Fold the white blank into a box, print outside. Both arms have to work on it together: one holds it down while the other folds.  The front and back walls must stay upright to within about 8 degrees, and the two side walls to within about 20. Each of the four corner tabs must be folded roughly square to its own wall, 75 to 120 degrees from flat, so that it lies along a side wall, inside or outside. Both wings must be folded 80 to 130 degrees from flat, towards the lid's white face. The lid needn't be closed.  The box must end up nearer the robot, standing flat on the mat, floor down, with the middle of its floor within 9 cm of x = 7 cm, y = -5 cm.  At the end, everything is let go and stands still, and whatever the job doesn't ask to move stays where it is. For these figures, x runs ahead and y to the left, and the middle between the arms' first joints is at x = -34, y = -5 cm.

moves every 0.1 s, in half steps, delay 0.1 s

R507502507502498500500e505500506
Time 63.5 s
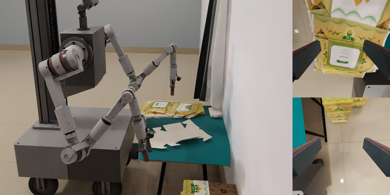C520 R503696591526596495484499401078e426683587 L543691794500600500489500401079e483671807

R525510530508496501500e520500518 L501504492
R548518557515492505500e542500536 L501502492
R570520587519486506500e562496552 L500502496
R584522614523482508500e575490564 L500502496
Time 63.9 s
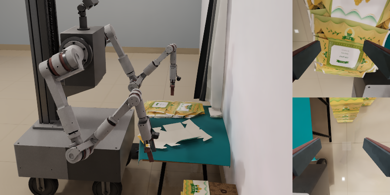C520 R509700599523597503488506401078e431683592 L543691794500600500489500401079e483671807

R593520639525478507500e585484578 L502502496
R593514659523474510500e587474585
R585504676521470510500e590466589
R574496683519468508500e582458590
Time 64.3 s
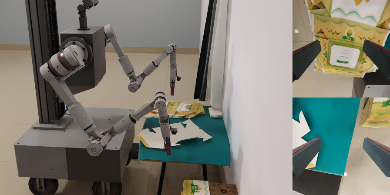C520 R529704629514596522505522403078e449679608 L543691794500600500489500401079e483671807

R559490681515468506500e573454587
R542490671511468507500e565450580
R526486652509472505500e554452573
R513484627505476506500e541458562
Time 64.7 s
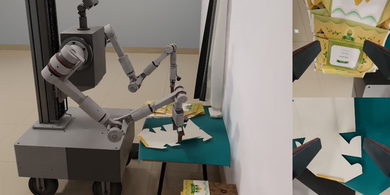C520 R541703666502594534525532409078e464670625 L543691794500600500489500401079e483671807

R506488594502482504500e531464545
R502490554502490502500e517480526
R500494522e505492510
R499498506
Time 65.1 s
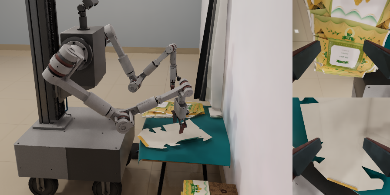C520 R542702683497594535535534413078e469664634 L543691794500600500489500401079e483671807

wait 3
R498498502
R500498502
L498506482496498500500e495504492
L491524435486494501500e483514472
L481540377474488505500e468524447
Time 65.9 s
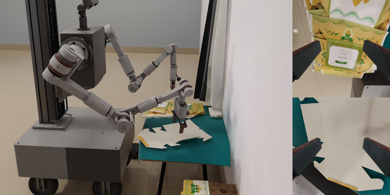C520 R542702683496594535535534413078e469664634 L543692791501600498491498400079e482672805

L468546330463482510500e456528428
L453542300455478515500e445530415
L441526287454474521500e438526410
L436506294454474525500e441518414
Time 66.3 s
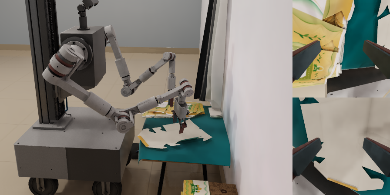C520 R542702683496594535535534413078e470664634 L536700752495595469509469405079e472677790

L437490318458476524500e444512423
L447482363468482521500e456506440
L467486419481490514500e476502462
L489494471495496507500e492500485
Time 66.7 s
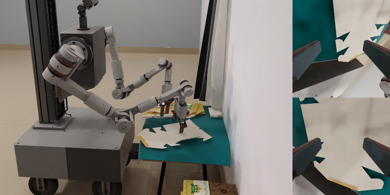C520 R542702683496594535535534413078e470664634 L524699718488581443530448420079e462680776

L497498494
hold
hold
hold
R502512502500500500460 L502508500500500500462
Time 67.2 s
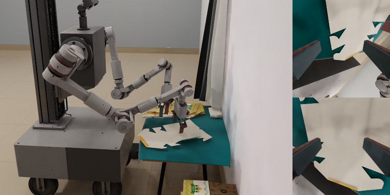C520 R542702683496594535535534413078e469664634 L523699715487580441532447421079e461680775

R505522506500502498460 L502514500500500500462
R505526506500502498460 L502516500500500498472e507510550
R503528506502500500460e498508484 L502516498500502498491e510510561
R503528506502500500467e500506480 L501520506
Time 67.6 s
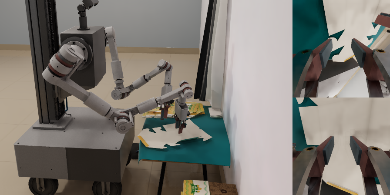C520 R544705684498593536535534413025e469664634 L524701715488580441531447421039e462681779

R506528501498502500482 L502518504
R504522502 L502512500e508504535
R500514502 L502518498e509504543
R500510500 L502528504
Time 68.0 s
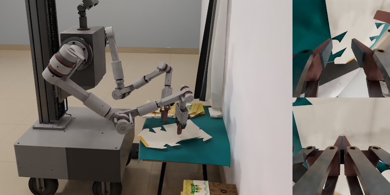C520 R545710685499593536535534413000e468665632 L524704714488580441531447421039e462682785

R498508500e500504482 L502528502
R498508500e500504480 L504524500
R502514496 L503512494e508500523
R500516498 L503504490e514496523
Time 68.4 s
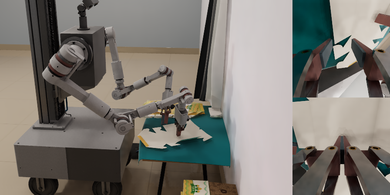C520 R544713685498594535535534413000e468666630 L525709714487580441531447421039e462682788

R498510500 L505502489
R500504500 L506498485
L505486485
Re502502484 L505478487e521492508
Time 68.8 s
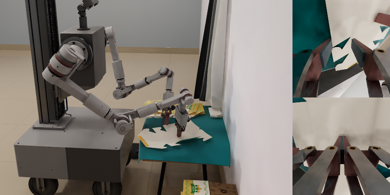C520 R545713685498593535534534412000e468666630 L526709712487580442531447421039e465682791

Re502502482 L503486492e518494516
R500502496 L503486494
L505480487
L506476485
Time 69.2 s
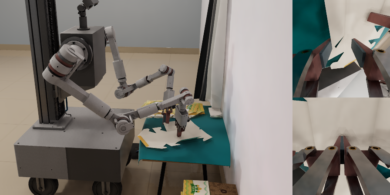C520 R545713685499593536535534413000e469666628 L527706709488580441531447421040e468680791

L505484489
L505488487e519492510
L508484481e525488509
Re502502484 L510482481
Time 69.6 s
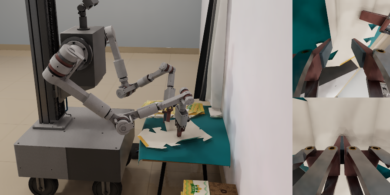C520 R545713685499593536535534413000e469666628 L528701706487580441531447421040e471679790

Re502500484 L505488487
L505494487
L508492479e520488502
L509492475e524486503
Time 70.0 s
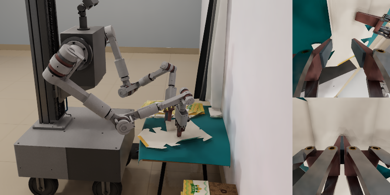C520 R545713686499593536535534413000e469666626 L529699702487580441531447421040e474677789

L506494485
R500488500 L503498494
R500476500 L503500492
R502472500 L503500492
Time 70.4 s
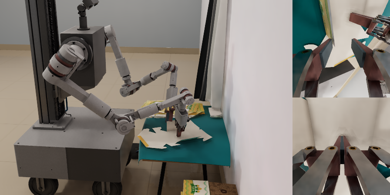C520 R544713685498594535534534412000e470666626 L531698700487580441531447421040e477675789

R502472500e511494487 L503500494e513492513
R502482500e508496485 L502498496e514492519
R502484498 L500496502
R500478500 L500492502
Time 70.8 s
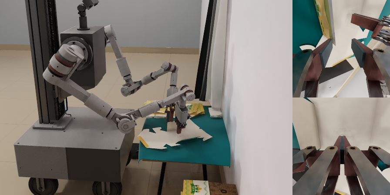C520 R544708685498593536534534412000e471664625 L531698698488580441531447421040e479674791

R500480502 L500492502
R500482502 L500492502
R500482500 L500494502
R502484500 L498494502e509496513
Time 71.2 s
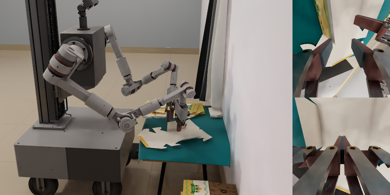C520 R544704685498594535534533412000e473663625 L531696698488580441531447421040e480674791

R502488500 L498496502e510494515
R500482502 L500488504
R500474502 L498476504
R500472500e511492491 L498472504
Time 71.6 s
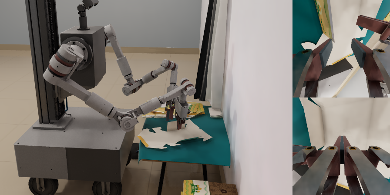C520 R544701685498594535534533412000e474662625 L531694699488580441531447421040e481673793

R500472500e511492489 L498474504
R502482500 L500482502
R502494500 L502494502
hold
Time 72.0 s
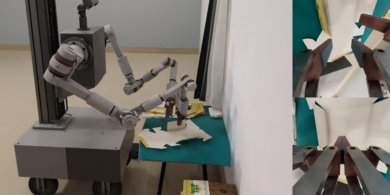C520 R545696685498593536534534412000e476660624 L531690699487580441530447421040e483672792

hold
hold
R507500491508502497540 L507504491508498495461
R514502482514506495540 L516508484515496492461
R514504476514508495531 L518508482515498494474
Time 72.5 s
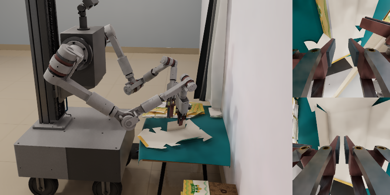C520 R546695684500592539534536413018e475661623 L532691699490583445531450419017e484671792

R514504478514506497511 L518508482515496494494
R509504487508504499500 L511504489510498497500
R508504485508504497500 L511504489510498497500e524480499
R514502480512504495500 L519508486514496495500e530474495
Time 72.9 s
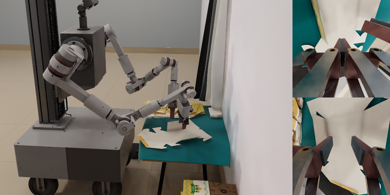C520 R549695681504588546531543415038e472664618 L535692696494588453531457415000e489667787

R514504478514506497500 L521510486515498492500
R514504478514506497500 L518510482515496492500
R508504485508504497500 L509504487510498497500
R510502485510504497500 L507510491510498497500e520480496
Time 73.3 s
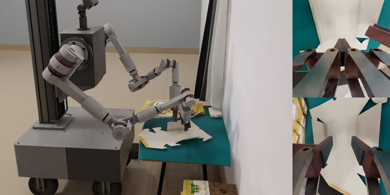C520 R552696677509584554529550418038e468668615 L539694693499593462532465412000e494662783

R514502482514506497500 L511518487514496495500e523476492
R516504476514508497500 L511520489517496492500
R514504478514506495500 L511520487517496492500
R514504478514506495500 L505522489512498497500
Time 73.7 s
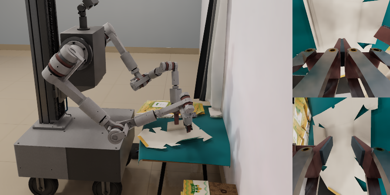C520 R555696673514578561528556422038e465670612 L542698690504596473534473410000e497658780

R514504478514506497500 L503524494508498497500
R514504478514506497500 L502526496508498497500
R514504478514506497500 L500528496508498497500e503496494
R509504487508504499500 L502516498
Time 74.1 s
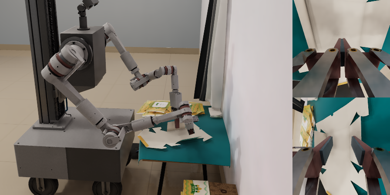C520 R558697669520570569527563427038e461672610 L542704689507598480535479409000e497657777

R509504487508504497500 L500516500
R512504483512504495500 L500524500
R512508479510504497500 L500528500
R514508478510504499500 L500528502
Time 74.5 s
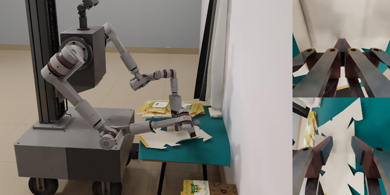C520 R561698665524564573526568431038e459674608 L542707688508598480535479409000e497657776

R509504487508504499500 L500518502
R504514498 L500510500
R500526504 L500508500
R500528504 L500508500
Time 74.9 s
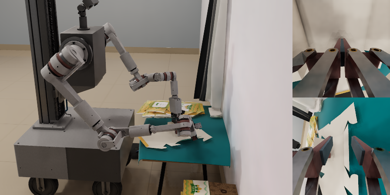C520 R563700663526561575525571434038e458675608 L542711688508598480535479409000e496658777

R500522502 L500508500
R495508513 L500508500
R490500523 L500510500e489508495
R489498527 L500512502e489510495
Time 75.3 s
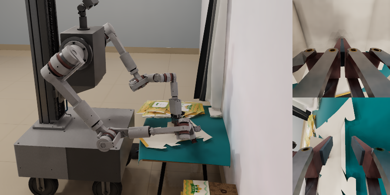C520 R562703665526561575525571434038e457675609 L542713688508598481535479409000e495658777

R492498519 L498508500
R494490515
R494482515
R495482513
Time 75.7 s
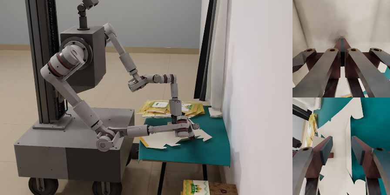C520 R561702669526561575525571434038e455676611 L543714689508598481535479409000e494660777

R494484517
R492484521
R492488519
R492492519
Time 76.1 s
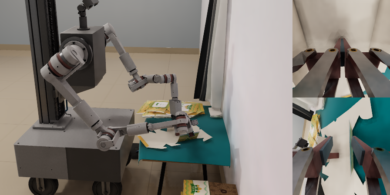C520 R559698672526560575526571434038e455676613 L543714689508598481535479409000e494660777

R492494523
R492494523
R492496519
R494498517
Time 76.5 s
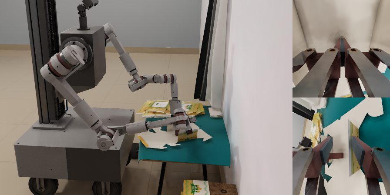C520 R558697677526561575526571434038e454677615 L543714689508598481535479409000e494660777

R497494506
R500488498
R502486496
R502490498
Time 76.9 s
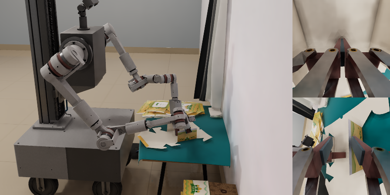C520 R556696678526561575525571434038e454677616 L543714689508598481535479409000e494660777

R500492498
R500490498
R502490498
R502490498
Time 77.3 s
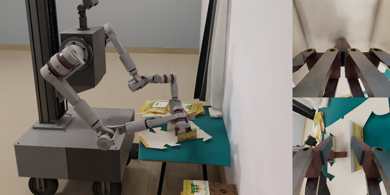C520 R556694678525561575525571434038e454677616 L543714689508598481535479409000e494660777

R502492498
R502492498
R500492500
R500494500
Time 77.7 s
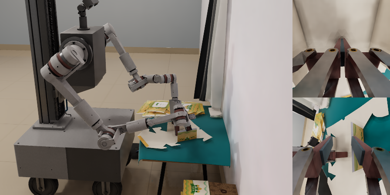C520 R557693678525561575525571434038e455676615 L543714689508598481535479409000e494660777

R502496498
R500496498
R500494500
R502494500
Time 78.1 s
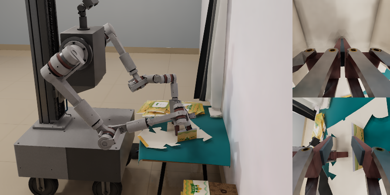C520 R557692677525561575525571434038e456676615 L543714689508598481535479409000e494660777

R502496498
R500494500
R500494500
R500496498
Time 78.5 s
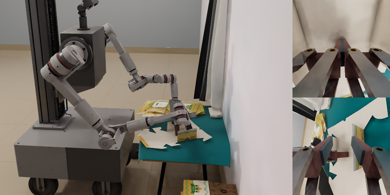C520 R557691677526561575525571434038e456676615 L543714689508598481535479409000e494660777

R500496498
R500496500
R502496500
hold
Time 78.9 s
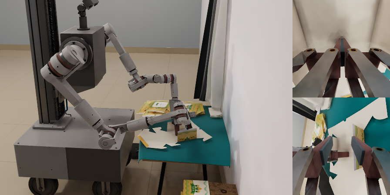C520 R557690677526561575525571434038e456676615 L543714689508598481535479409000e494660777

hold
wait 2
R491504493498496502500e503498494
R467518473493488509500e508496479
R438530448490480517500e512492463
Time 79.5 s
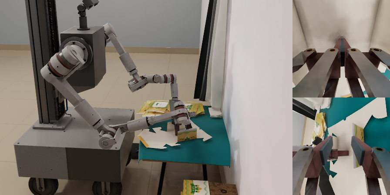C520 R555690675522562575525570434038e457675613 L543714689508598481535479409000e494660777

R418532424488474523500e515488448
R406524407487470528500e518484440
R405512397489470529500e518480440
R413502403491474525500e514482446
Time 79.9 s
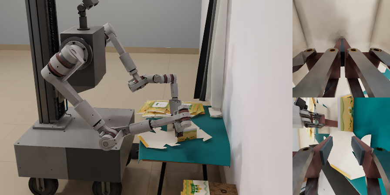C520 R535696659494570571526570433038e460673603 L543714689508598481535479409000e494660777

R431494419494482521500e507486455
R461494450497490512500e505490473
R488498481e503496490
hold
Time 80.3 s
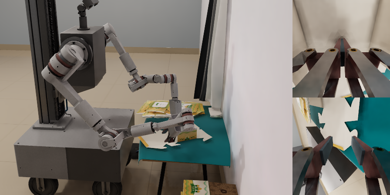C520 R523695644476571567525571434038e462670595 L543714689508598481535479409000e494660777

hold
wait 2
R500512502
R498524504
R496526504
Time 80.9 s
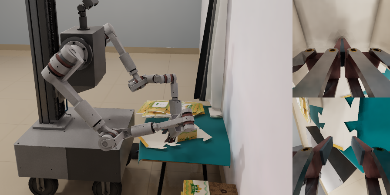C520 R523696645476571567525571434038e461670595 L543714689508598481535479409000e494660777

R496528504
R498528504
R496526504
R496526504
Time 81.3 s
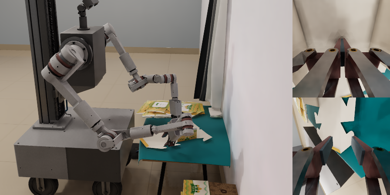C520 R523702645476571567525571434038e460672595 L543714689508598481535479409000e494660777

R498528504
R498528504
R496526504
R495514511
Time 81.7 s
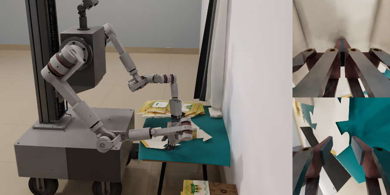C520 R522707646476571567525571434038e458673596 L543714689508598481535479409000e494660777

R492504517
R492500519
R492500521
R494488517
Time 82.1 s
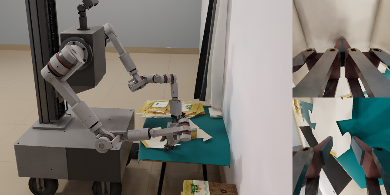C520 R521709649476571567526571434038e457674597 L543714689508598481535479409000e494660777

R493478513
R497486506
R499492510487500491500
R500490516474502485500
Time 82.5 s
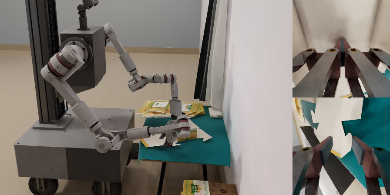C520 R520706652477573565527569432038e456675599 L543714689508598481535479409000e494660777

R500490518472502481500
R498494516474500481500
R497496510485500490500
R499498510485500490500
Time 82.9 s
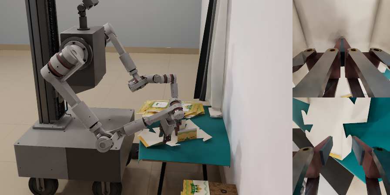C520 R520704655487586550533551421038e455676601 L543714689508598481535479409000e494660777

R499498512478502486500
R499496512483500490500
R497498508485500490500
R497500508482502486500
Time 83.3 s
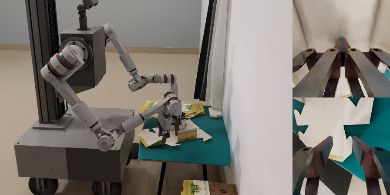C520 R520704656495592538536537414038e454677603 L543714689508598481535479409000e494660777

R495500511483500488500
R495500509483500490500
R497500506485502490500
R497500506487500489500
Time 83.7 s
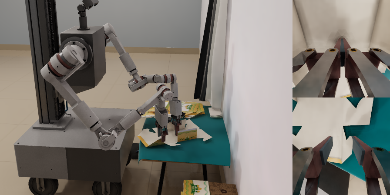C520 R519704658505597526537522410038e453677604 L543714689508598481535479409000e494660777

R497502506487500491500
R497500506492500497500
R497500506494500497500
R498502504491502493500
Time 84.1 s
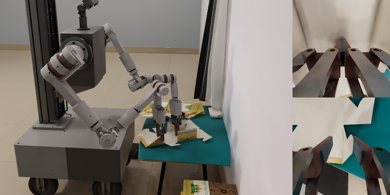C520 R518705659509598518538513408038e453678606 L543714689508598481535479409000e494660777

R498502504491500493500
R498500504491500495500
R498500504489500495500
R496500504491500493500
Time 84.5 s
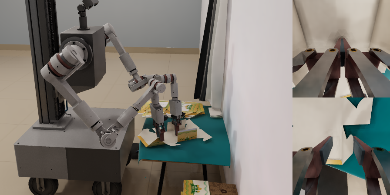C520 R518705660514598511538505407038e453678607 L543714689508598481535479409000e494660777

R498500504491500493500
R498502504491500495500
R498502504491500495500
R498502504491502493500
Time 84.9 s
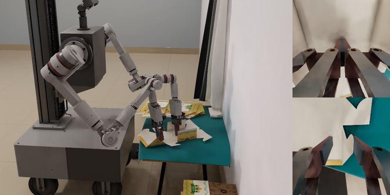C520 R517705660518598504538496407038e454678608 L543714689508598481535479409000e494660777

R498500504491500493500
R496500504489500495500
R498500504494500497500
hold
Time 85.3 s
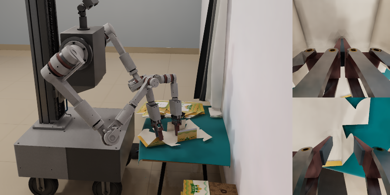C520 R517706661523597496537488408038e454678609 L543714689508598481535479409000e494660777

hold
hold
R500500500500500500461
R500500500500500500461
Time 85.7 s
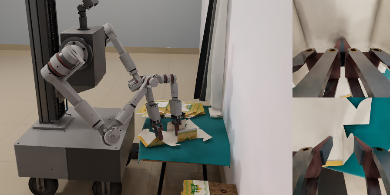C520 R517706661523597496537488408032e454678609 L543714689508598481535479409000e494660777

R500500500500500500474
R500500500500500500494
hold
hold
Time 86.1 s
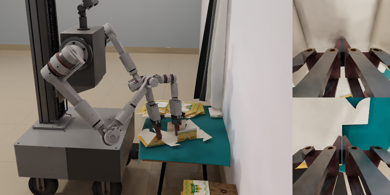C520 R517706661523597496536487408001e454678609 L543714689508598481535479409000e494660777

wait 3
L500488500
L500476500
L502484500
R498490502 L502484500
R498480504500504500500 L500474500
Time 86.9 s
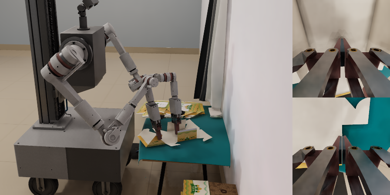C520 R517705661523597496536487408001e455677609 L542712689508598481534480408000e495659776

R499476506 L500470498
R499474506500502502500 L500472498
R498482504 L502480500
R497482510500506502500 L496484502500504500500
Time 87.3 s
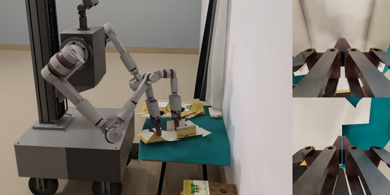C520 R516701662522597495535488407001e457676612 L542706689508598481534480408000e496657776

R494480515498508504500 L490486505500508500500
R494478517498508504500 L490488505500510500500
R492478517498508504500 L490486503500512500500
R492478517500508502500 L490486505500512500500
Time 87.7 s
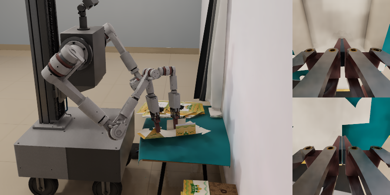C520 R514696665519598493530488406001e461674617 L540703689506598480529479407000e497657776

R495486513 L494492505500506500500
R491490513498508504500 L492496505500506498500
R486488516499512506500 L488498505500512498500
R486486522499512506500 L486500505500514500500
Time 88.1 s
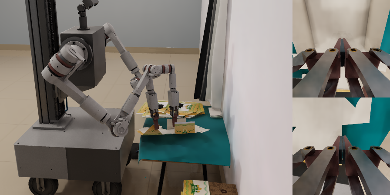C520 R512693668516598491524488404001e463672622 L538701690506598479522479405000e498656778

R486486522499512506500 L489500507500512500500
R488488517500508504500 L492500505500510500500
R484494516500508504500 L490500503500510500500
R479498514499512506500 L488500503500510500500
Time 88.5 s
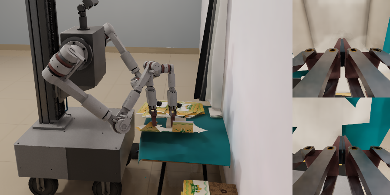C520 R509691672511599490517488402001e464670629 L536701691503598479513479403000e498657780

R478498516499512506500e505494514 L490500505500510500500
R478496518501510506500e505494510 L490500505500512500500
R479496514500510504500 L488500503500512500500e492508497
R477498514500512504500 L488500503500510500500e489510495
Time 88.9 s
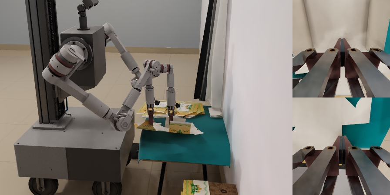C520 R505690675506599489508488401001e464669632 L533701692502598479505479402000e498657781

R478498516499512506500 L488500501500510500500
R478498518499512508500 L488498501500512500500
R478498518501512506500e501496512 L488498501500512500500
R480498516500510504500e504496504 L490500503500510500500
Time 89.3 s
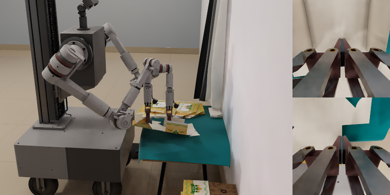C520 R500689678500599488499488401001e463669637 L530701692499598479497479402000e497658781

R481498512500508504500 L490500503500510500500
R479500514500512502500 L490500501500512500500e491508495
R478500516500512502500 L490500501500512500500e489508493
R476498517500510504500 L488500499500512500500
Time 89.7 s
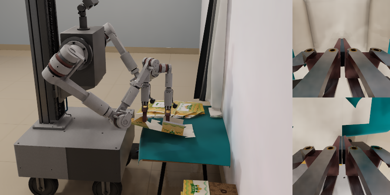C520 R496689681497599488491488401001e463668640 L528702694498598480488480403000e497659781

R480498516500510502500 L490498499500510500500
R482500516500510500500e500500502 L490498501500510500500
R479500514500510500500e504500498 L490500499498510500500
R483500512500508500500 L490500499500510500500
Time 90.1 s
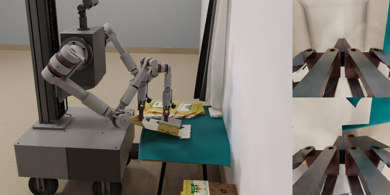C520 R490689685494599489483488402000e460669643 L526701693496598480480479404000e496659781

R485500514500508500500 L490500499500510500500e491506491
R485500512500508500500 L492500499500508500500e489508491
R485500510500508500500 L492500499500506500500
R489500509500506500500e505498493 L494498501
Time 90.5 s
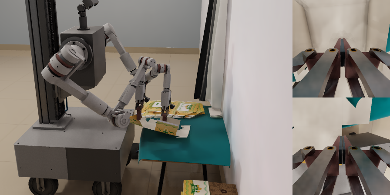C520 R488689687494599489477488403001e460669644 L524702694495598481473480406000e495660781

R491500509500504500500e511496491 L496500500500504500500
R492500505500506500500 L496500498500506500500
R492500505 L494498499500506500500
R493500507500504500500 L494498499
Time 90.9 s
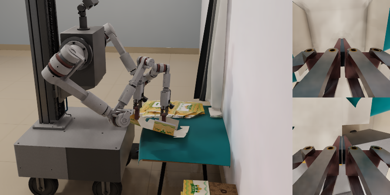C520 R485689689493599489473488404001e460669644 L523701693494598480470479407000e495660780

R493500507 L496500498500504500500
R492500505500504500500e511496491 L496500500e491506493
R494500505e515494488 L498500500500504500500e489508493
R498500502500502500500 L498500496
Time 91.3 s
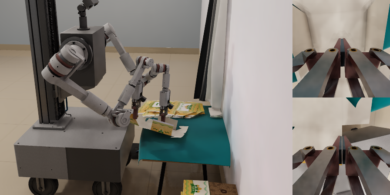C520 R483689690492599490470488405001e460669644 L522702693493598481467480408000e495660780

R496500502 L498498498500502500500
R496500504500502500500 L498498500
R496500502500504500500 L498500500498504500500
R496500502e513496491 L498500500
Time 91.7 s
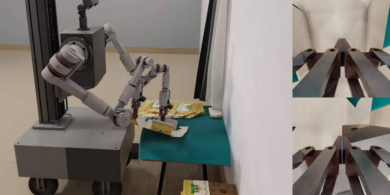C520 R483689691492599490469488406001e460669644 L521701693493598481465480408000e494660779

R496500502e517494488 L498500500
R498500500498502498500 L498500498500502500500
R496500502 L498498498
R496500502 L498498500
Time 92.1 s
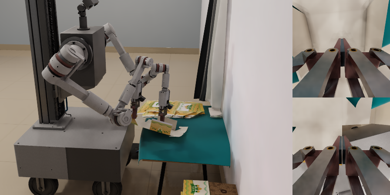C520 R482689692492599490467488406001e461668643 L520701693492598481464479409000e494661779

R498500502500502500500 L498500500500502498500
R496500504e511496491
R496500504500504500500e515494488 L498500500500504500500
R500500500
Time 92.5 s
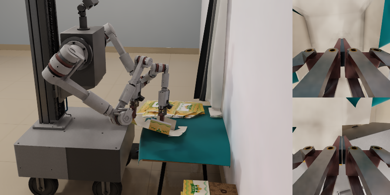C520 R481689693492599490466488407001e462668643 L520701692492598481462479410000e494661779

Le493504493
Le493504493
hold
hold
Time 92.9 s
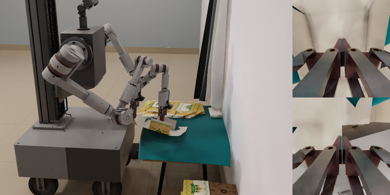C520 R481689693492599490465488407001e463667642 L520702693492598481462480410000e493661779

hold
hold
L500512500
L500524500
L498528500
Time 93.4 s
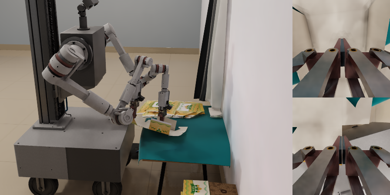C520 R481689693492599490465488407001e463667642 L520703693492598481461479410000e493662779

L498528500
Re513494489 L494526503
Re517494486 L488524505
L490518505
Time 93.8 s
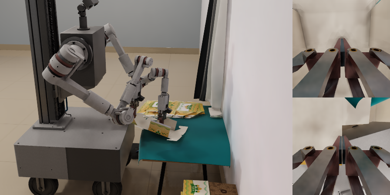C520 R481688693492599490465488407001e464667641 L519708693492598480461479410000e491664780

L490516505e479516496
L488516505e476520497
L486516505
Re517492486 L488514505
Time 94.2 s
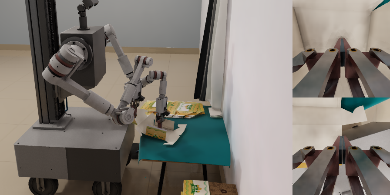C520 R481689693492599491463489408001e465667641 L517712694492598481461479410000e487667781

Re517492486 L492514503
L498514502
R506494497 L500508500
R512490495 Le489506489
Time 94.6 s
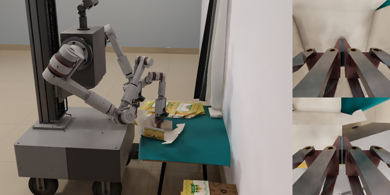C520 R482689692493599490463488408001e467666639 L515714694492598480461479410000e486668782

R514488495 Le487508489
R508492497e523486486
R508496497e522486482
R511494493 L500504502
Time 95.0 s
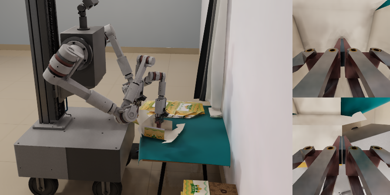C520 R484687691492599490463488408001e469664638 L516713694492598480461478410000e485669780

R512494495 L500504502
R512496495
R510494495
R508494497
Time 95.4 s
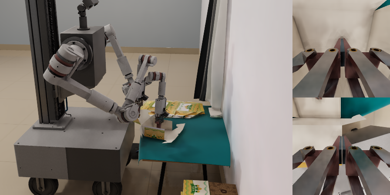C520 R486687690492599490464488408001e471663636 L516713693492598480461478410000e484669780

R506496497
R506498497
R506498497
R506498497 L500504502
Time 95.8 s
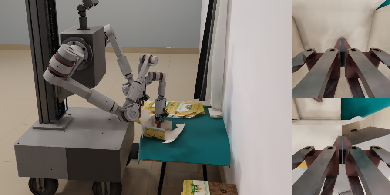C520 R488686690492599490464488407001e472662636 L516713693492598480461478410000e484669780

R506500499e515490486
R506500497e515490486
R506498497
R504498500
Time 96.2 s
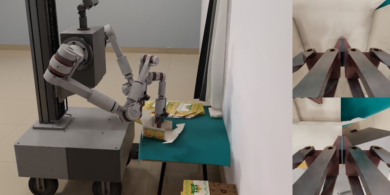C520 R489686689492599489465487407001e474661634 L516713693492598479461478410000e484669780

hold
hold
hold
hold
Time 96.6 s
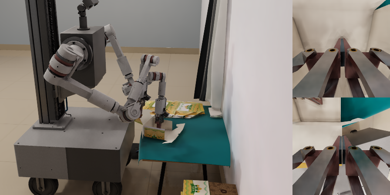C520 R489686689492599489465487407001e474661634 L516713693492598479461478410000e484669780

hold
hold
hold
hold
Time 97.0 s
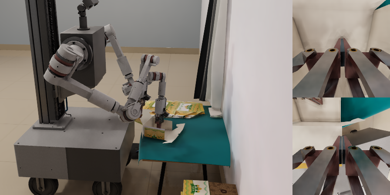C520 R489686689492599490465487407001e474660634 L516713693492598480461478410000e485669780

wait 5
R502500498 L500502502503500506500
R504500498 L500502502505500510500
R504498498 L502502502507500509500
L502500502505500506500
R504500500 L502500500502500504500
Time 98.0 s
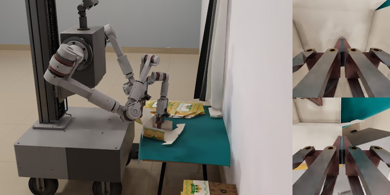C520 R490686689492599490464488407001e475660633 L516713693487598483462479410000e486667777

R504500500 L500502502503500506500
R504500498 L500502502503500506500
R506500497 L500502500503500506500
R506500497 L500502500503500506500e516486500
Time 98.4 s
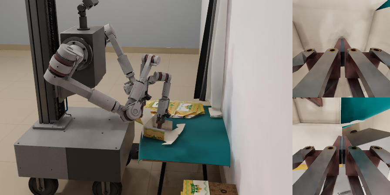C520 R490686688492599490464487407001e475660633 L516713693483597484463479410000e488665776

R504500498 L500502502502500504500e518486502
R504500498 L502502504502502504500
hold
hold
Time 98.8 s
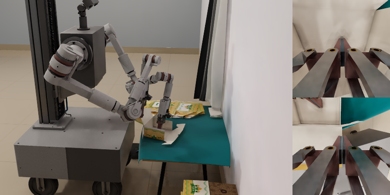C520 R491686688492599490465487407001e475660633 L516713693479597486463479410000e490663776

hold
hold
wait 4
R500500500500500500540
R498500500500500500540
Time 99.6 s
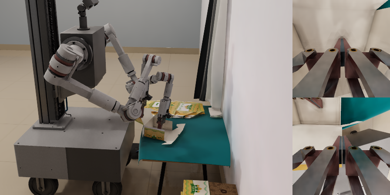C520 R491685688492599490464488407005e475660633 L516713693479597486463479410000e490663776

R498500500500500500529
R500502500500500500510
hold
hold
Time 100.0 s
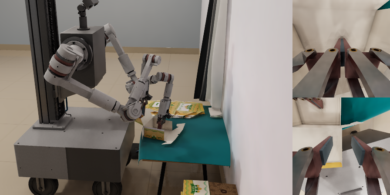C520 R491685688492599490464488407039e476659633 L516714694479597486463479410000e490663776

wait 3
R512500495
R523502492
R525504491
R525502489
R527502489
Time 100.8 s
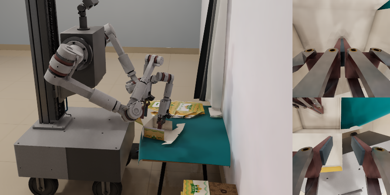C520 R495686686492599490464488408039e477658631 L516714694479597486463479410000e490663776

R527504491
R515502494
R503504486502500500500 Le509496507
R500508478504500498500 Le509496509
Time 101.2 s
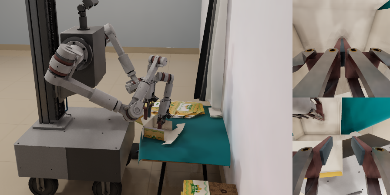C520 R500686684492599490464488408039e478658628 L516714694479597486463479410000e490663776

R501510474504502498500
R499512474504502498500e482522478
R500508482e485518488
R494506485504500500500
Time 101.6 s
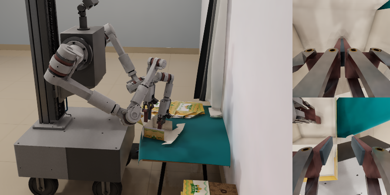C520 R500688680494600493463492407039e476661623 L516714694479597486463479410000e491662777

R490506479506500497500
R487508475
R485510475504502498500
R490508483
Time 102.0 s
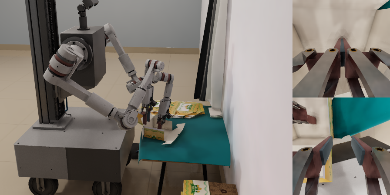C520 R498689675496600496463495407039e473664619 L516714694479597486463479410000e491662777

R487508487502500498500 L500502502500498498500
R479506488504500498500 L500502502499498494500
R476508486506502497500 L498504502497500494500
R478510486 L498504500498500496500
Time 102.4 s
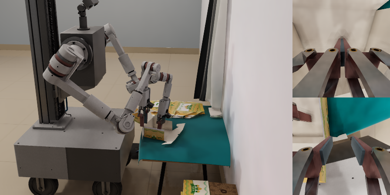C520 R494691672498600499463498407039e469667615 L516714694482597485462479410000e491663778

R485506490502500500500
R483508496504500498500 L500502502500500496500
R478512498504502498500 L500504502497500494500
R474514499504502498500 L498504502497500494500
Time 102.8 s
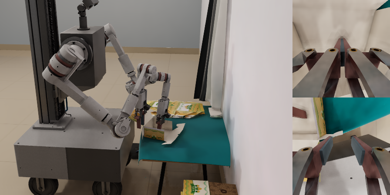C520 R490693670499600501462501407039e465671612 L516714694485597484462479410000e490664779

R476514499506500497500 L498504502499498494500
R484510500
R492518501502500498500e477514496 L500502502498500498500
R496526502504502498500e471518491 L500502502498500496500e482514500
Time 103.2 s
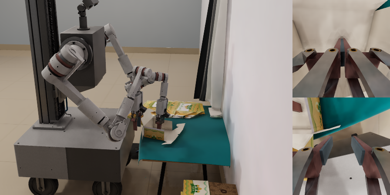C520 R486695670501600504462505408039e460674609 L516714694488598482461479410000e488666781

R496528502504502500500 L500504502499500494500e477516496
R498528500504500498500 L498504500498498496500
R498520500 L498504502
R507508493 L500504502
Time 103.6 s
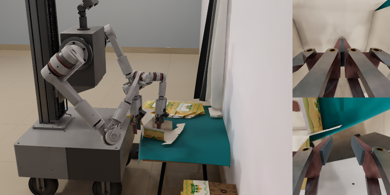C520 R486701671503600508460508409039e455677606 L516714694492598480461478410000e486668781

R521502486
R524500483
R519500488 Le489508493
R519500494 Le487508493
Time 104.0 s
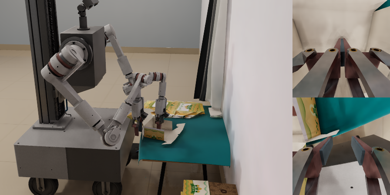C520 R489702669503600507461508408039e455677604 L516714694492598480461478410000e485669781

R526500497
R528500499
R528500499
R516500498
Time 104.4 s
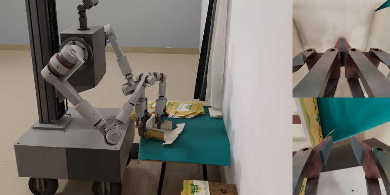C520 R494702668503600507461508408039e458675604 L516714694492598480461478410000e484669780

R515498505
R521500512
R526500513
R515500506
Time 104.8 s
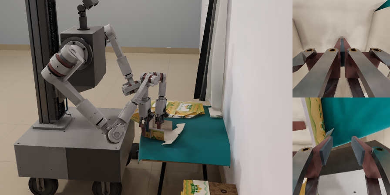C520 R498702669503600508460508409039e460674604 L516714694492598480461478410000e484669780

R511500509
R513500513
R509488505
R501478494
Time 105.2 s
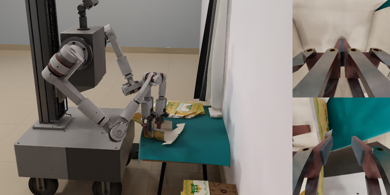C520 R501702671503600508460508408039e462673606 L516714694492598480462478410000e484669780

R502486496
R502488496
R499484494
R501482494
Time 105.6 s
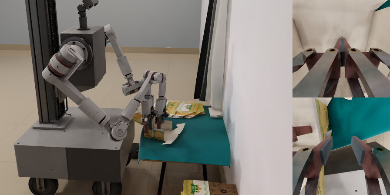C520 R502699670503600507461508408039e464672606 L516714694492598480462478410000e484669780

R501484494
R502486496
R502486496
R500486496
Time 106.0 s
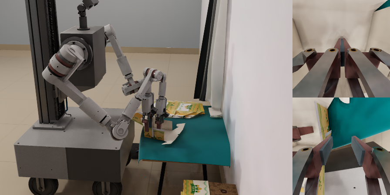C520 R502695668503600507461508408039e465670606 L516714694492598480462478410000e484669780

R500488496
R502490498
R502492498
R500492498
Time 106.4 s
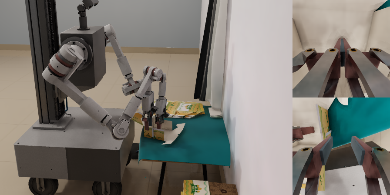C520 R502693668503600507461508408039e466670606 L516714694492598480462478410000e484669780

R500494498
R502494498
R500494498
R500494498
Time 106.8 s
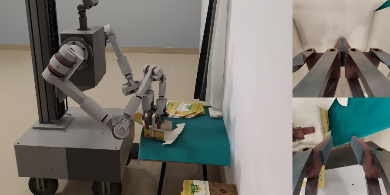C520 R502691667503600507461508408039e467669606 L516714694492598480462478410000e484669780

R500494500
R500496500
R502496498
R502496498
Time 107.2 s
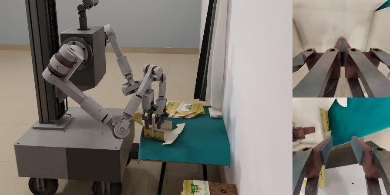C520 R502690667503600507461508408039e467669607 L516714694492598480462478410000e484669780

R500496498e497504506
R500496500
R500496502
R500496498
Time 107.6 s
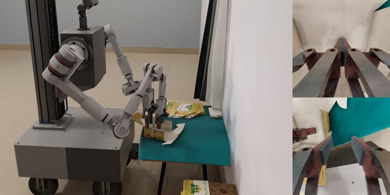C520 R502689667503600508461508408039e468668607 L516714694492598480462478410000e484669780

R500496498
R500496498
hold
hold
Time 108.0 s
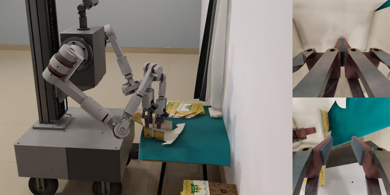C520 R502688666503600507460508408039e468668607 L516714694492598480462478410000e484669780

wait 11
R502500502502500500500e500500500
R511504505504494504500e500500498
R521508512509488507500e502498498
R532512515515484508500e501498494
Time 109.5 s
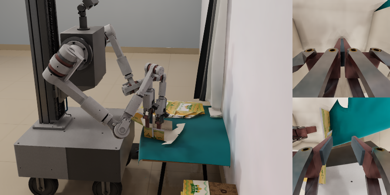C520 R503689667501599510464510407039e468668607 L516714694492598480462478410000e484669780

R540516516519480508500e501498492
R548518515521478508500e501498492
R554520516525478507500e503496492
R560520516531480505500e503496490
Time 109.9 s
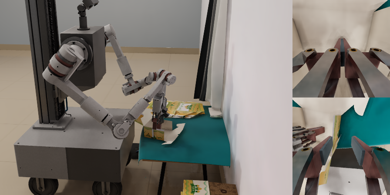C520 R512693671492597524479522405039e468668606 L516714694492598480462478410000e484669780

R566522511532480503500e503496488
R567522507532482499500e503494488
R569520505534486496500e503496490
R570520501533490492500e503496490
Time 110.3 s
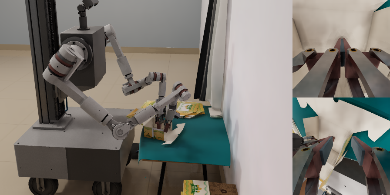C520 R527697674486588546494546411039e469667604 L516714694492598480462478410000e484669780

R568520495529492491500e503496490
R561520492527494491500e503496492
R553516490523498492500e501498492
R543514487517500492500e499498492
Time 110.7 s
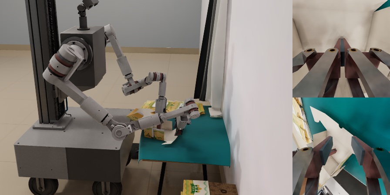C520 R541702674488576564504564424039e470666602 L516714694492598480462478410000e484669780

R533510490513502493500e499500494
R519506494508502495500e500500496
R506504495e500500498
hold
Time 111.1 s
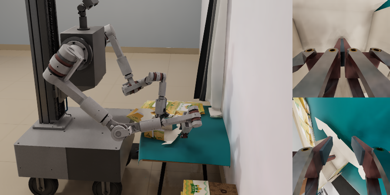C520 R547703672493571570507570429039e470666601 L516714694492598480462478410000e484669780

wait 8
R496510504
R491520509
R487522509
R485524510
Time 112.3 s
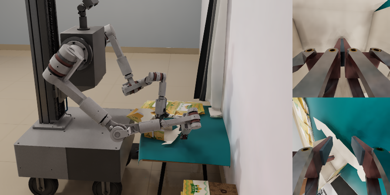C520 R546705673493571570507571429039e468667601 L516714694492598480462478410000e484669780

R487522509
R487512507
R485504508
R481500508
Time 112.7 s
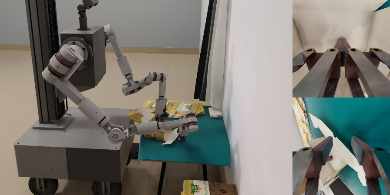C520 R544708674493571570507571430039e465669601 L516714694492598480462478410000e484669780

R479500508
R485490506
R488478505
R494484503
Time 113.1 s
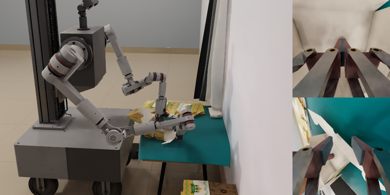C520 R540707676493571570508570429039e463671602 L516714694492598480462478410000e484669780

R490486505
R485480508
R485480506
R490490503
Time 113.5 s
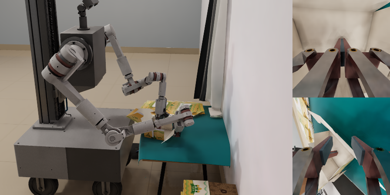C520 R537703677493571570508570429039e462672602 L516714694492598480462478410000e484669780

R488490505
R481484508
R479482508
R488492505
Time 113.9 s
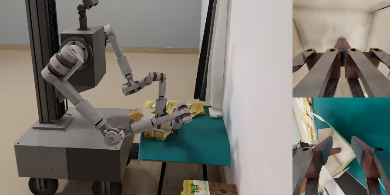C520 R534700679493571570508570429039e461673602 L516714693492598480462478410000e484669780

R489496507
R479492508
R475492511
R487496507
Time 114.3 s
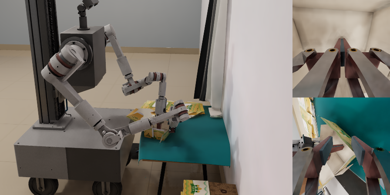C520 R531699680493571570508570429039e459674602 L516714693492598480462478410000e484669780

R488500505
R485500506
R489500491
R496500478
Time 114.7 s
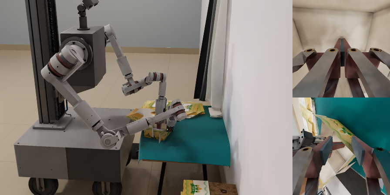C520 R528698681493571570508570429039e457675602 L516714693492598480462478410000e484669780

R499500472
R499498472
R500500480
R494502483
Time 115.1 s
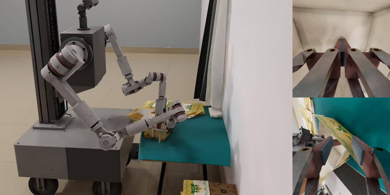C520 R527698676493571570507570429039e456675599 L516714693492598480462478410000e484669780

R490502477
R489504475
R489504475
R490502481
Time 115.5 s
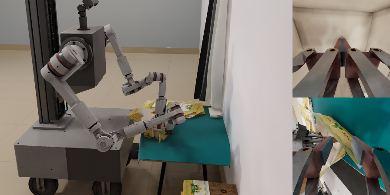C520 R525698671493571570507570429039e453676596 L516714693492598480462478410000e484669780

R485502494
R476502501
R472500501
R474500501
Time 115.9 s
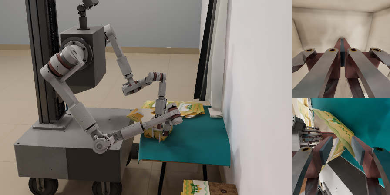C520 R521698670493571570508570429039e450677595 L516714693492598480462478410000e484669780

R477502506
R477502514
R478500516
R478500516
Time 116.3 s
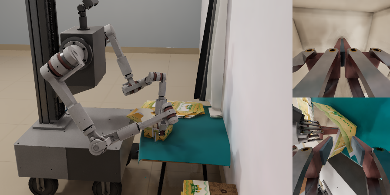C520 R516698671493571570507570429039e446679595 L516714693492598480462478410000e484669780

R483500512
R490500515 L500490502
R490500519 L500478502
R488500521 L500474502
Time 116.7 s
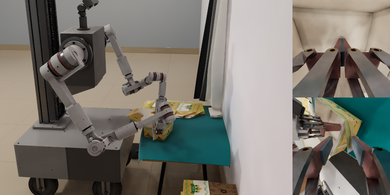C520 R513698674493571570507571430039e444680596 L516714694491598481462479410000e484669780

R488502523 L500472498
R492500517 L500474498
R497500510 L500472498
R499500508 L502472500
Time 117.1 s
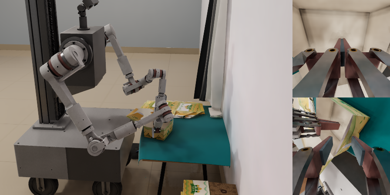C520 R511698678493571570508571430039e443681598 L515709695491598482461480410000e486668779

R497500508 L502472500
R498496504 L500472500
R498490500 L500474498
R500490498 L502476498
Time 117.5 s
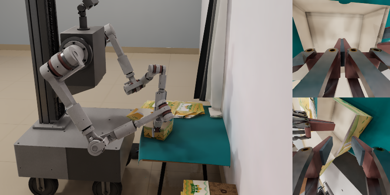C520 R511698679493571570507571430039e443681599 L515703695491598482462480410000e487666777

R500492498 L500478500
R498492498 L500480500
R500496498 L502490500e515490508
R500486500 L502490500e517488510
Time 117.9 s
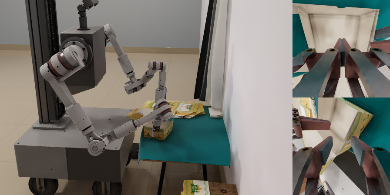C520 R510697679493571570507570429039e444681599 L515698694491598481462479410000e489664776

R500476500 L502482502
R502472500 L500480500
R500472500 L500480498
R500472500 L500482500
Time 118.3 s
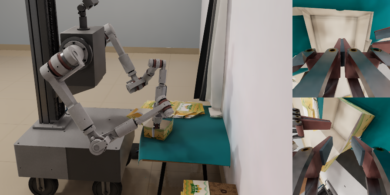C520 R510692679493571570507570429039e446680599 L515695695491598481462480410000e491662777

R500476500 L500484500
R500488500 L502492500e511492507
Le511494507
hold
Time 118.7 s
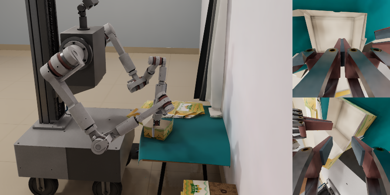C520 R510688679493571570507570429039e448680599 L515692694491598481462479410000e493661776

hold
hold
L497502510500502502500e499504508
L492508541497504514500e495514531
L486514578493504529500e488526558
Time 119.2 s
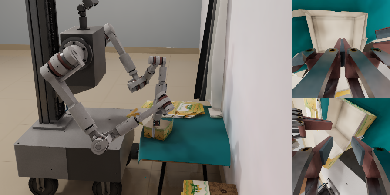C520 R510688679493571570507570429039e448680599 L515692696489597481461478411000e493661778

L483512604488504535500e480532581
L481504623482506538500e474534595
L482490631476506535500e468532600
L485480626473504527500e466526594
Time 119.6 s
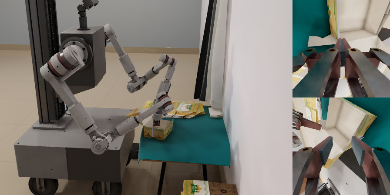C520 R510688679493571570507570429039e448680599 L510693719462588471464458417000e489667794

L486478612474504519500e467520584
L491478587479502512500e473512565
L496486555488500505500e484506538
L500494520e494502515
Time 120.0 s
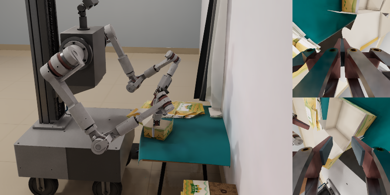C520 R510688679493571570507570429039e448680599 L507688741451576458469440427000e483671810

hold
hold
hold
hold
R505506510492506503461 L500504500
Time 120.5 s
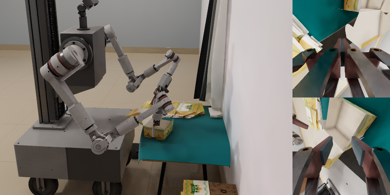C520 R510688679493571570507570429039e448679600 L507688743450576458469439427000e482671812

R508510519482514504461 L498506498
R506508521482514502474 L498506498
R506508523484514500494 L498506498
R506510523482514502500 L498506498
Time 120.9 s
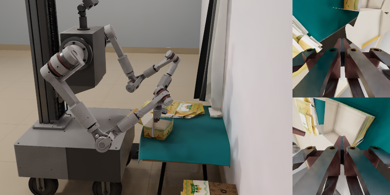C520 R512690682498578562498562422000e451679603 L507689743450576458469439427000e482672812

R504510522484512502500 L498506500500502502500
R506510521482514502500 L498506500
R506512523480514502500 L500506498
R506508523484512502500 L500506498
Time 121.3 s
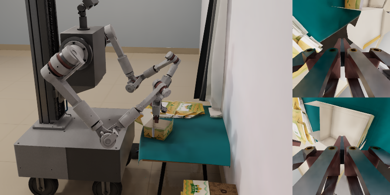C520 R513692686503586551487550415000e454677609 L506690743449575458469439427000e481672812

R506510521484514502500 L498506498
R506512521482516502500 L498506498
R504512520484512502500 L500506498
R506516517484512502500 L500506498
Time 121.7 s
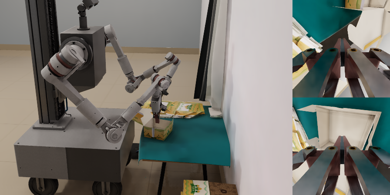C520 R515695691506592538477539411000e459675616 L506692742449575458469439427000e481672812

R506522515480516504500 L498506498
R503518514482514504500 L498506498
R503518512488508501500 L498506498500502502500
R501524508488508501500 L498506498
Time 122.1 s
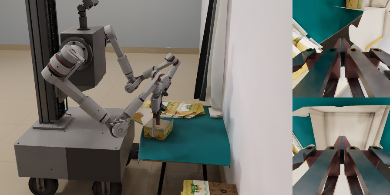C520 R516699693507597525466526410000e462673622 L506693742449575458469439427000e480673812

R500524504490508501500 L500506498
R500524504 L500506498
R500526502 L498506498
R500522500 L498506500
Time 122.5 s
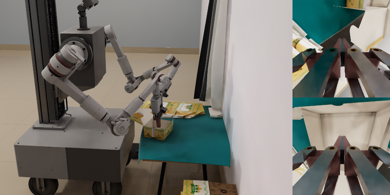C520 R516704694508598520462521410000e462673624 L506694741448575459469439428000e480673812

R500526500 L498506498
R500528500e499504486 L498506498
R498526498e499502486 L498506500
R500520496 L500506498502502502500
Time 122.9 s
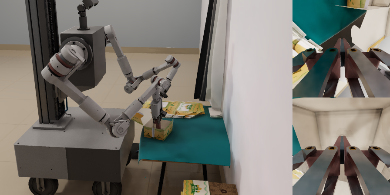C520 R516709695508598519463521410000e460674622 L505695741448575459469439428000e479673812

R500516500 L498508498
R500514500 L495504486
R498512500 L490498477
R500510500 L489496475
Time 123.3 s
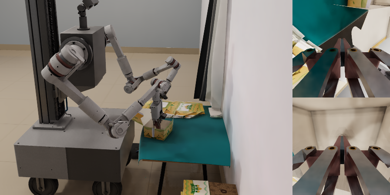C520 R516712695508598520462521410000e459675621 L504697739447575460468439427000e479673810

R500508500 L490496479
R500504498 L492486485
L497478490
L499474492
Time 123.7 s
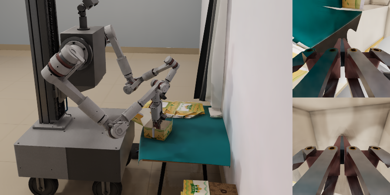C520 R516714695508598520462521410000e459675621 L503695735447575460469439427000e479674808

L497474492
L499482494
L497484490
L495480486
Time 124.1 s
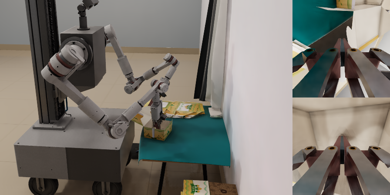C520 R516714694508598519462521410000e459675621 L502690734447575460469439427000e481673806

L494478485
L495482488
L492486485
L492486479
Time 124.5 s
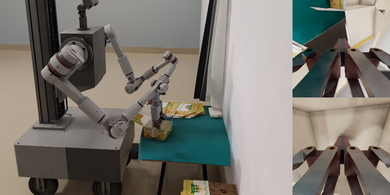C520 R516714694508598519462521410000e459675621 L501686731447575460469439427000e482672803

Re507496493 L492486479
Re507496493 L494490483
L492494481
L490496477
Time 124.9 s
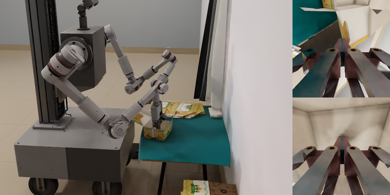C520 R516714694508598519462521410000e459675620 L499684726447575460469439427000e483672800

L489496475
L492498481
L492500485
L492502485
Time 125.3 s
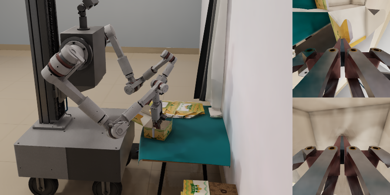C520 R516714694508598519463521410000e459675620 L497683722447575460468439427000e483672797

L502504502
L512506517
L514508523
L516510522
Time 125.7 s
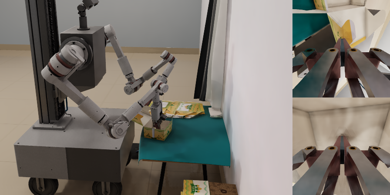C520 R516714694508598519463521410000e459675620 L498684722447575460468439428000e483672797

L516508520
L510504515
L509514509
L511524505
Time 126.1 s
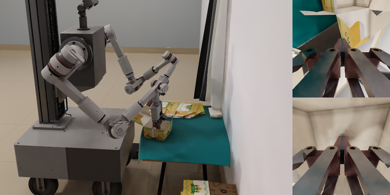C520 R516714694508598519463521410000e459675620 L500686726447575460468439428000e483672800

L509524505
L509524505
L509526505
L506520503
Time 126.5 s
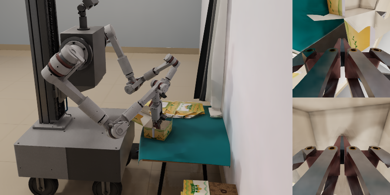C520 R516714694508598519462521410000e459675620 L502691727447575460468439428000e482672801

L504520500
L502524498
L500526498
L500528496
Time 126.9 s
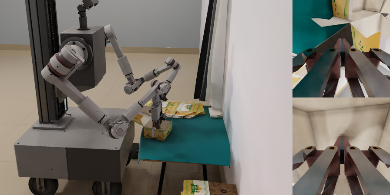C520 R516714694508598519462521410000e459675620 L504695727447575460468439428000e481673802

L498528496
L498520498
L512508497
L524502495
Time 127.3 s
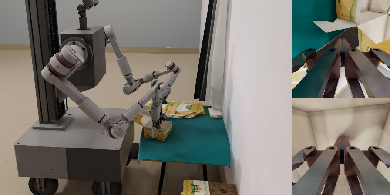C520 R516714694508598519462521410000e459675620 L504700726447575460469439428000e480674803

L528500495
Re507496493 L528500495
Re507496493 L528500495
L522498496
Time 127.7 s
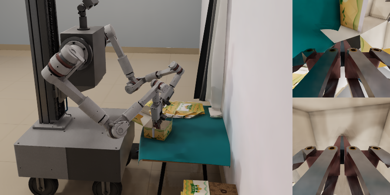C520 R516714694508598519462521410000e460674620 L509701726447575460468439427000e484671802

L519498490
L520500484
L520500482
L517500486
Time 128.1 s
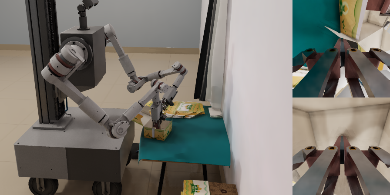C520 R516714694508598519462521410000e460674619 L514701724447575460469439427000e487669799

L512498483
L512498477
L512500477
L508500483
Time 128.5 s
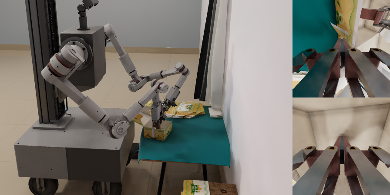C520 R516714694508598519462521410000e460674619 L517701720447575460469439427000e490667796

L502498484
L502500482
L501494492
L502486502
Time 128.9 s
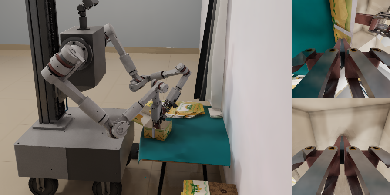C520 R516714694508598519462521410000e460674619 L518701716447575460469439427000e491665794

L502484502
L502490502
L502492502
L502490502
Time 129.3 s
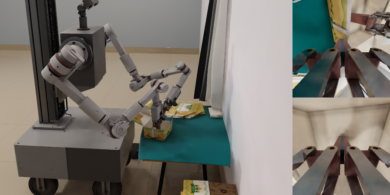C520 R516714694508598519462521410000e460674619 L518698716447575460468439428000e492665794

L502490502
L502490502
L502492502
L502492502
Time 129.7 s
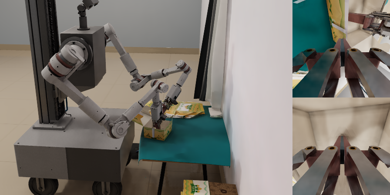C520 R516714694508598519462521410000e460674619 L518696717447575460468439428000e492664793

L502494500
L502494502
L500494502
L502496500
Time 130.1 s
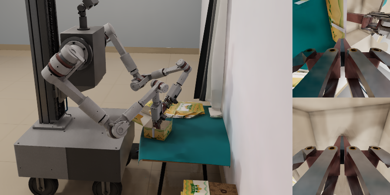C520 R516714694508598519462521410000e460674619 L519695717447575460468439428000e493664793

L502496500
L500494502
L500494502
L502496500
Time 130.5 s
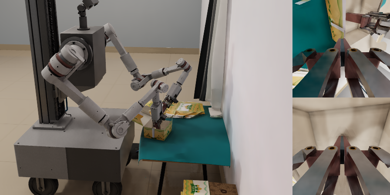C520 R516714694508598519462521410000e460674619 L519694717447575460468439428000e493663793

L502496500
L500496502
L500496502
L502494502
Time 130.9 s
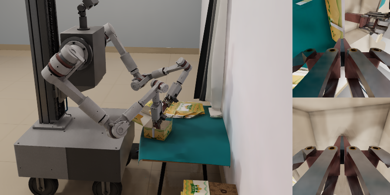C520 R516714694508598519462521410000e460674619 L519693717447575460468439428000e494663793

L502494500
hold
hold
hold
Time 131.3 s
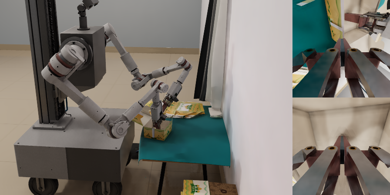C520 R516714694508598519462521410000e460674619 L519692717447575460468439428000e494662793

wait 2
L529504489501492490500e502498500
L595512466502478466500e510490499
L644506453503470449500e518484496
L619492465502476458500e516484496
L549492487500490482500e506494499
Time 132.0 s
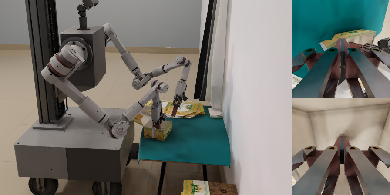C520 R516714694508598519462521410000e460674619 L541693711475586454466448421000e496660793

L506498497
hold
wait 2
L500512500
L500524502
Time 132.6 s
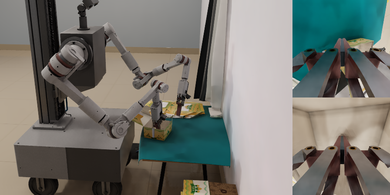C520 R516714694508598519462521410000e460674619 L545692709481587454466450420000e497660793

L500528502
L500528500
L500528502
L500528502
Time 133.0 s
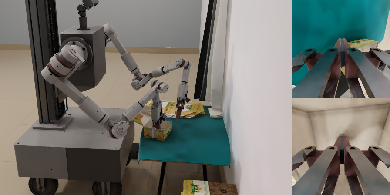C520 R516714694508598519462521410000e460674619 L545698709481586453466450421000e495662793

L498516500
L489504507
L482500516
L478502518
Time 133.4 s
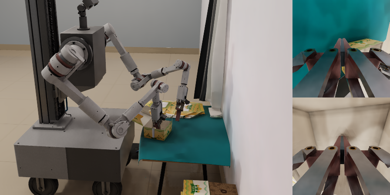C520 R516714694508598519462521410000e460674619 L543701710481586453465450421000e493663795

L478502516
L485500512
L483500508
L476500505
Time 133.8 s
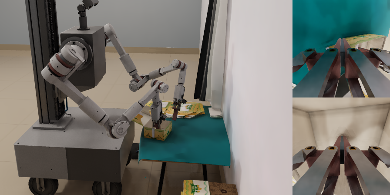C520 R516714694508598519462521410000e460674619 L539701713481586454465450421000e490666797

L472502505
L476502505
L477500496
L475500491
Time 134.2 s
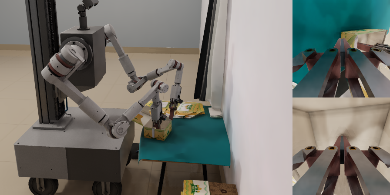C520 R516714694508598519462521410000e460674619 L534701714481586453466450421000e487669799

L473502489
L477502490
R498488502 L487500493
R500476500 L491500493
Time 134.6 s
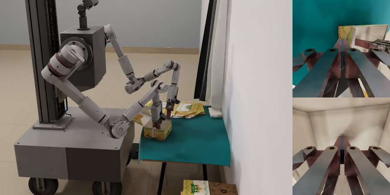C520 R516714694508598519462521410000e460674619 L530701713481587454466450420000e485671799

R502472500 L493500493
R500472502 L493500495
R500478502 L493500495
R502478502 L496496498
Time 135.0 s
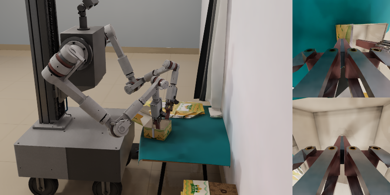C520 R516709694508598519462520410000e462673620 L528701711481587454466450420000e484671798

R500474500 L500490502
R500472500 L502490504
R502476502 L502492504
R502478502 L502492502
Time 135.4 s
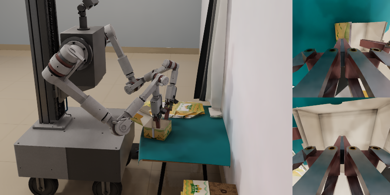C520 R516704694508598519462520410000e464671621 L527700712481587454465450420000e484671798

R500486502 L500494502
R500486502 L502486504
R500480500e516488498 L503478508
R500478500e518486496 L505474510
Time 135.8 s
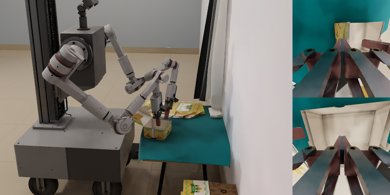C520 R516700694508598519462521410000e466670622 L528698712481587454465450420000e485670798

R502480500 L505474510
R502480502 L505474510
R500480502 L505474508
R500486502 L505482506
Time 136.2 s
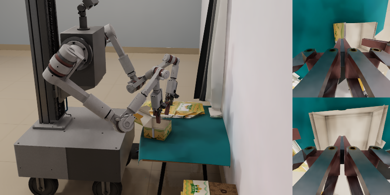C520 R516696694508598519462520410000e469668622 L528692714480587454465450421000e487669798

R500494502 L502494502
hold
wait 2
R499488494500500500540 L505488506500500500540
R499478488500500500540 L507478509500500500540
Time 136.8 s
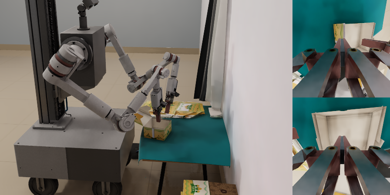C520 R516694694508598519462520410004e469667622 L529690715480587454465450421004e489668798

R501476486500500500540 L509476511500500500540
R499476486500500500540 L509476511500500500540
R499476486500500500536 L509476511500500500537
R499476486500502500523 L509476511500500500524
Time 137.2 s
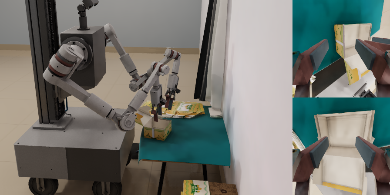C520 R515689692507598519463520410062e471666622 L530685717480587454465450421062e491665798

R501484492500502500508 L507484507500500500509
R501484494 L505484506
R499478490 L505478508
R499474490 L507474509
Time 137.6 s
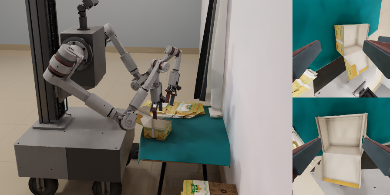C520 R515685689507598519462520410077e473664621 L532681719480587454465450421078e493663798

R501474490 L509474509
R501474490 L509474509
R499474490 L507474509
R499476490 L507476507
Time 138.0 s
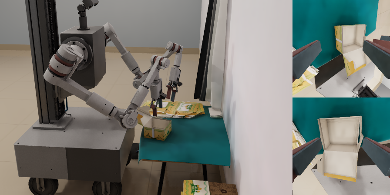C520 R515680687507598519462520410077e475662621 L533675721480587454465450421078e496661798

R501486494 L504486504
L502496502
hold
hold
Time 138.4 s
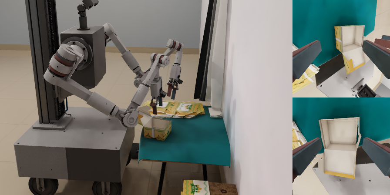C520 R515677686508598519462520410077e476661621 L534673722480587454465450421078e497659798

hold
hold
hold
hold
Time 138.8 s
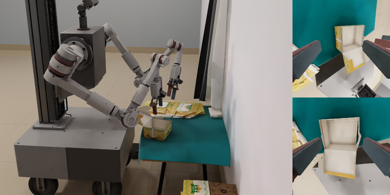C520 R515677686508598519462520410077e476661621 L534673722480587454465450421078e497659798

hold
hold
hold
hold
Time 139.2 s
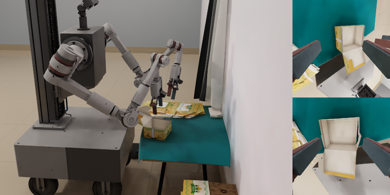C520 R515677686508598519462520410077e476661621 L534673722480587454465450421078e497659798

hold
hold
hold
hold
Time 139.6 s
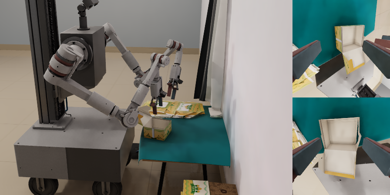C520 R515677686508598519462520410077e476661621 L534673722480587454465450421078e497659798

done
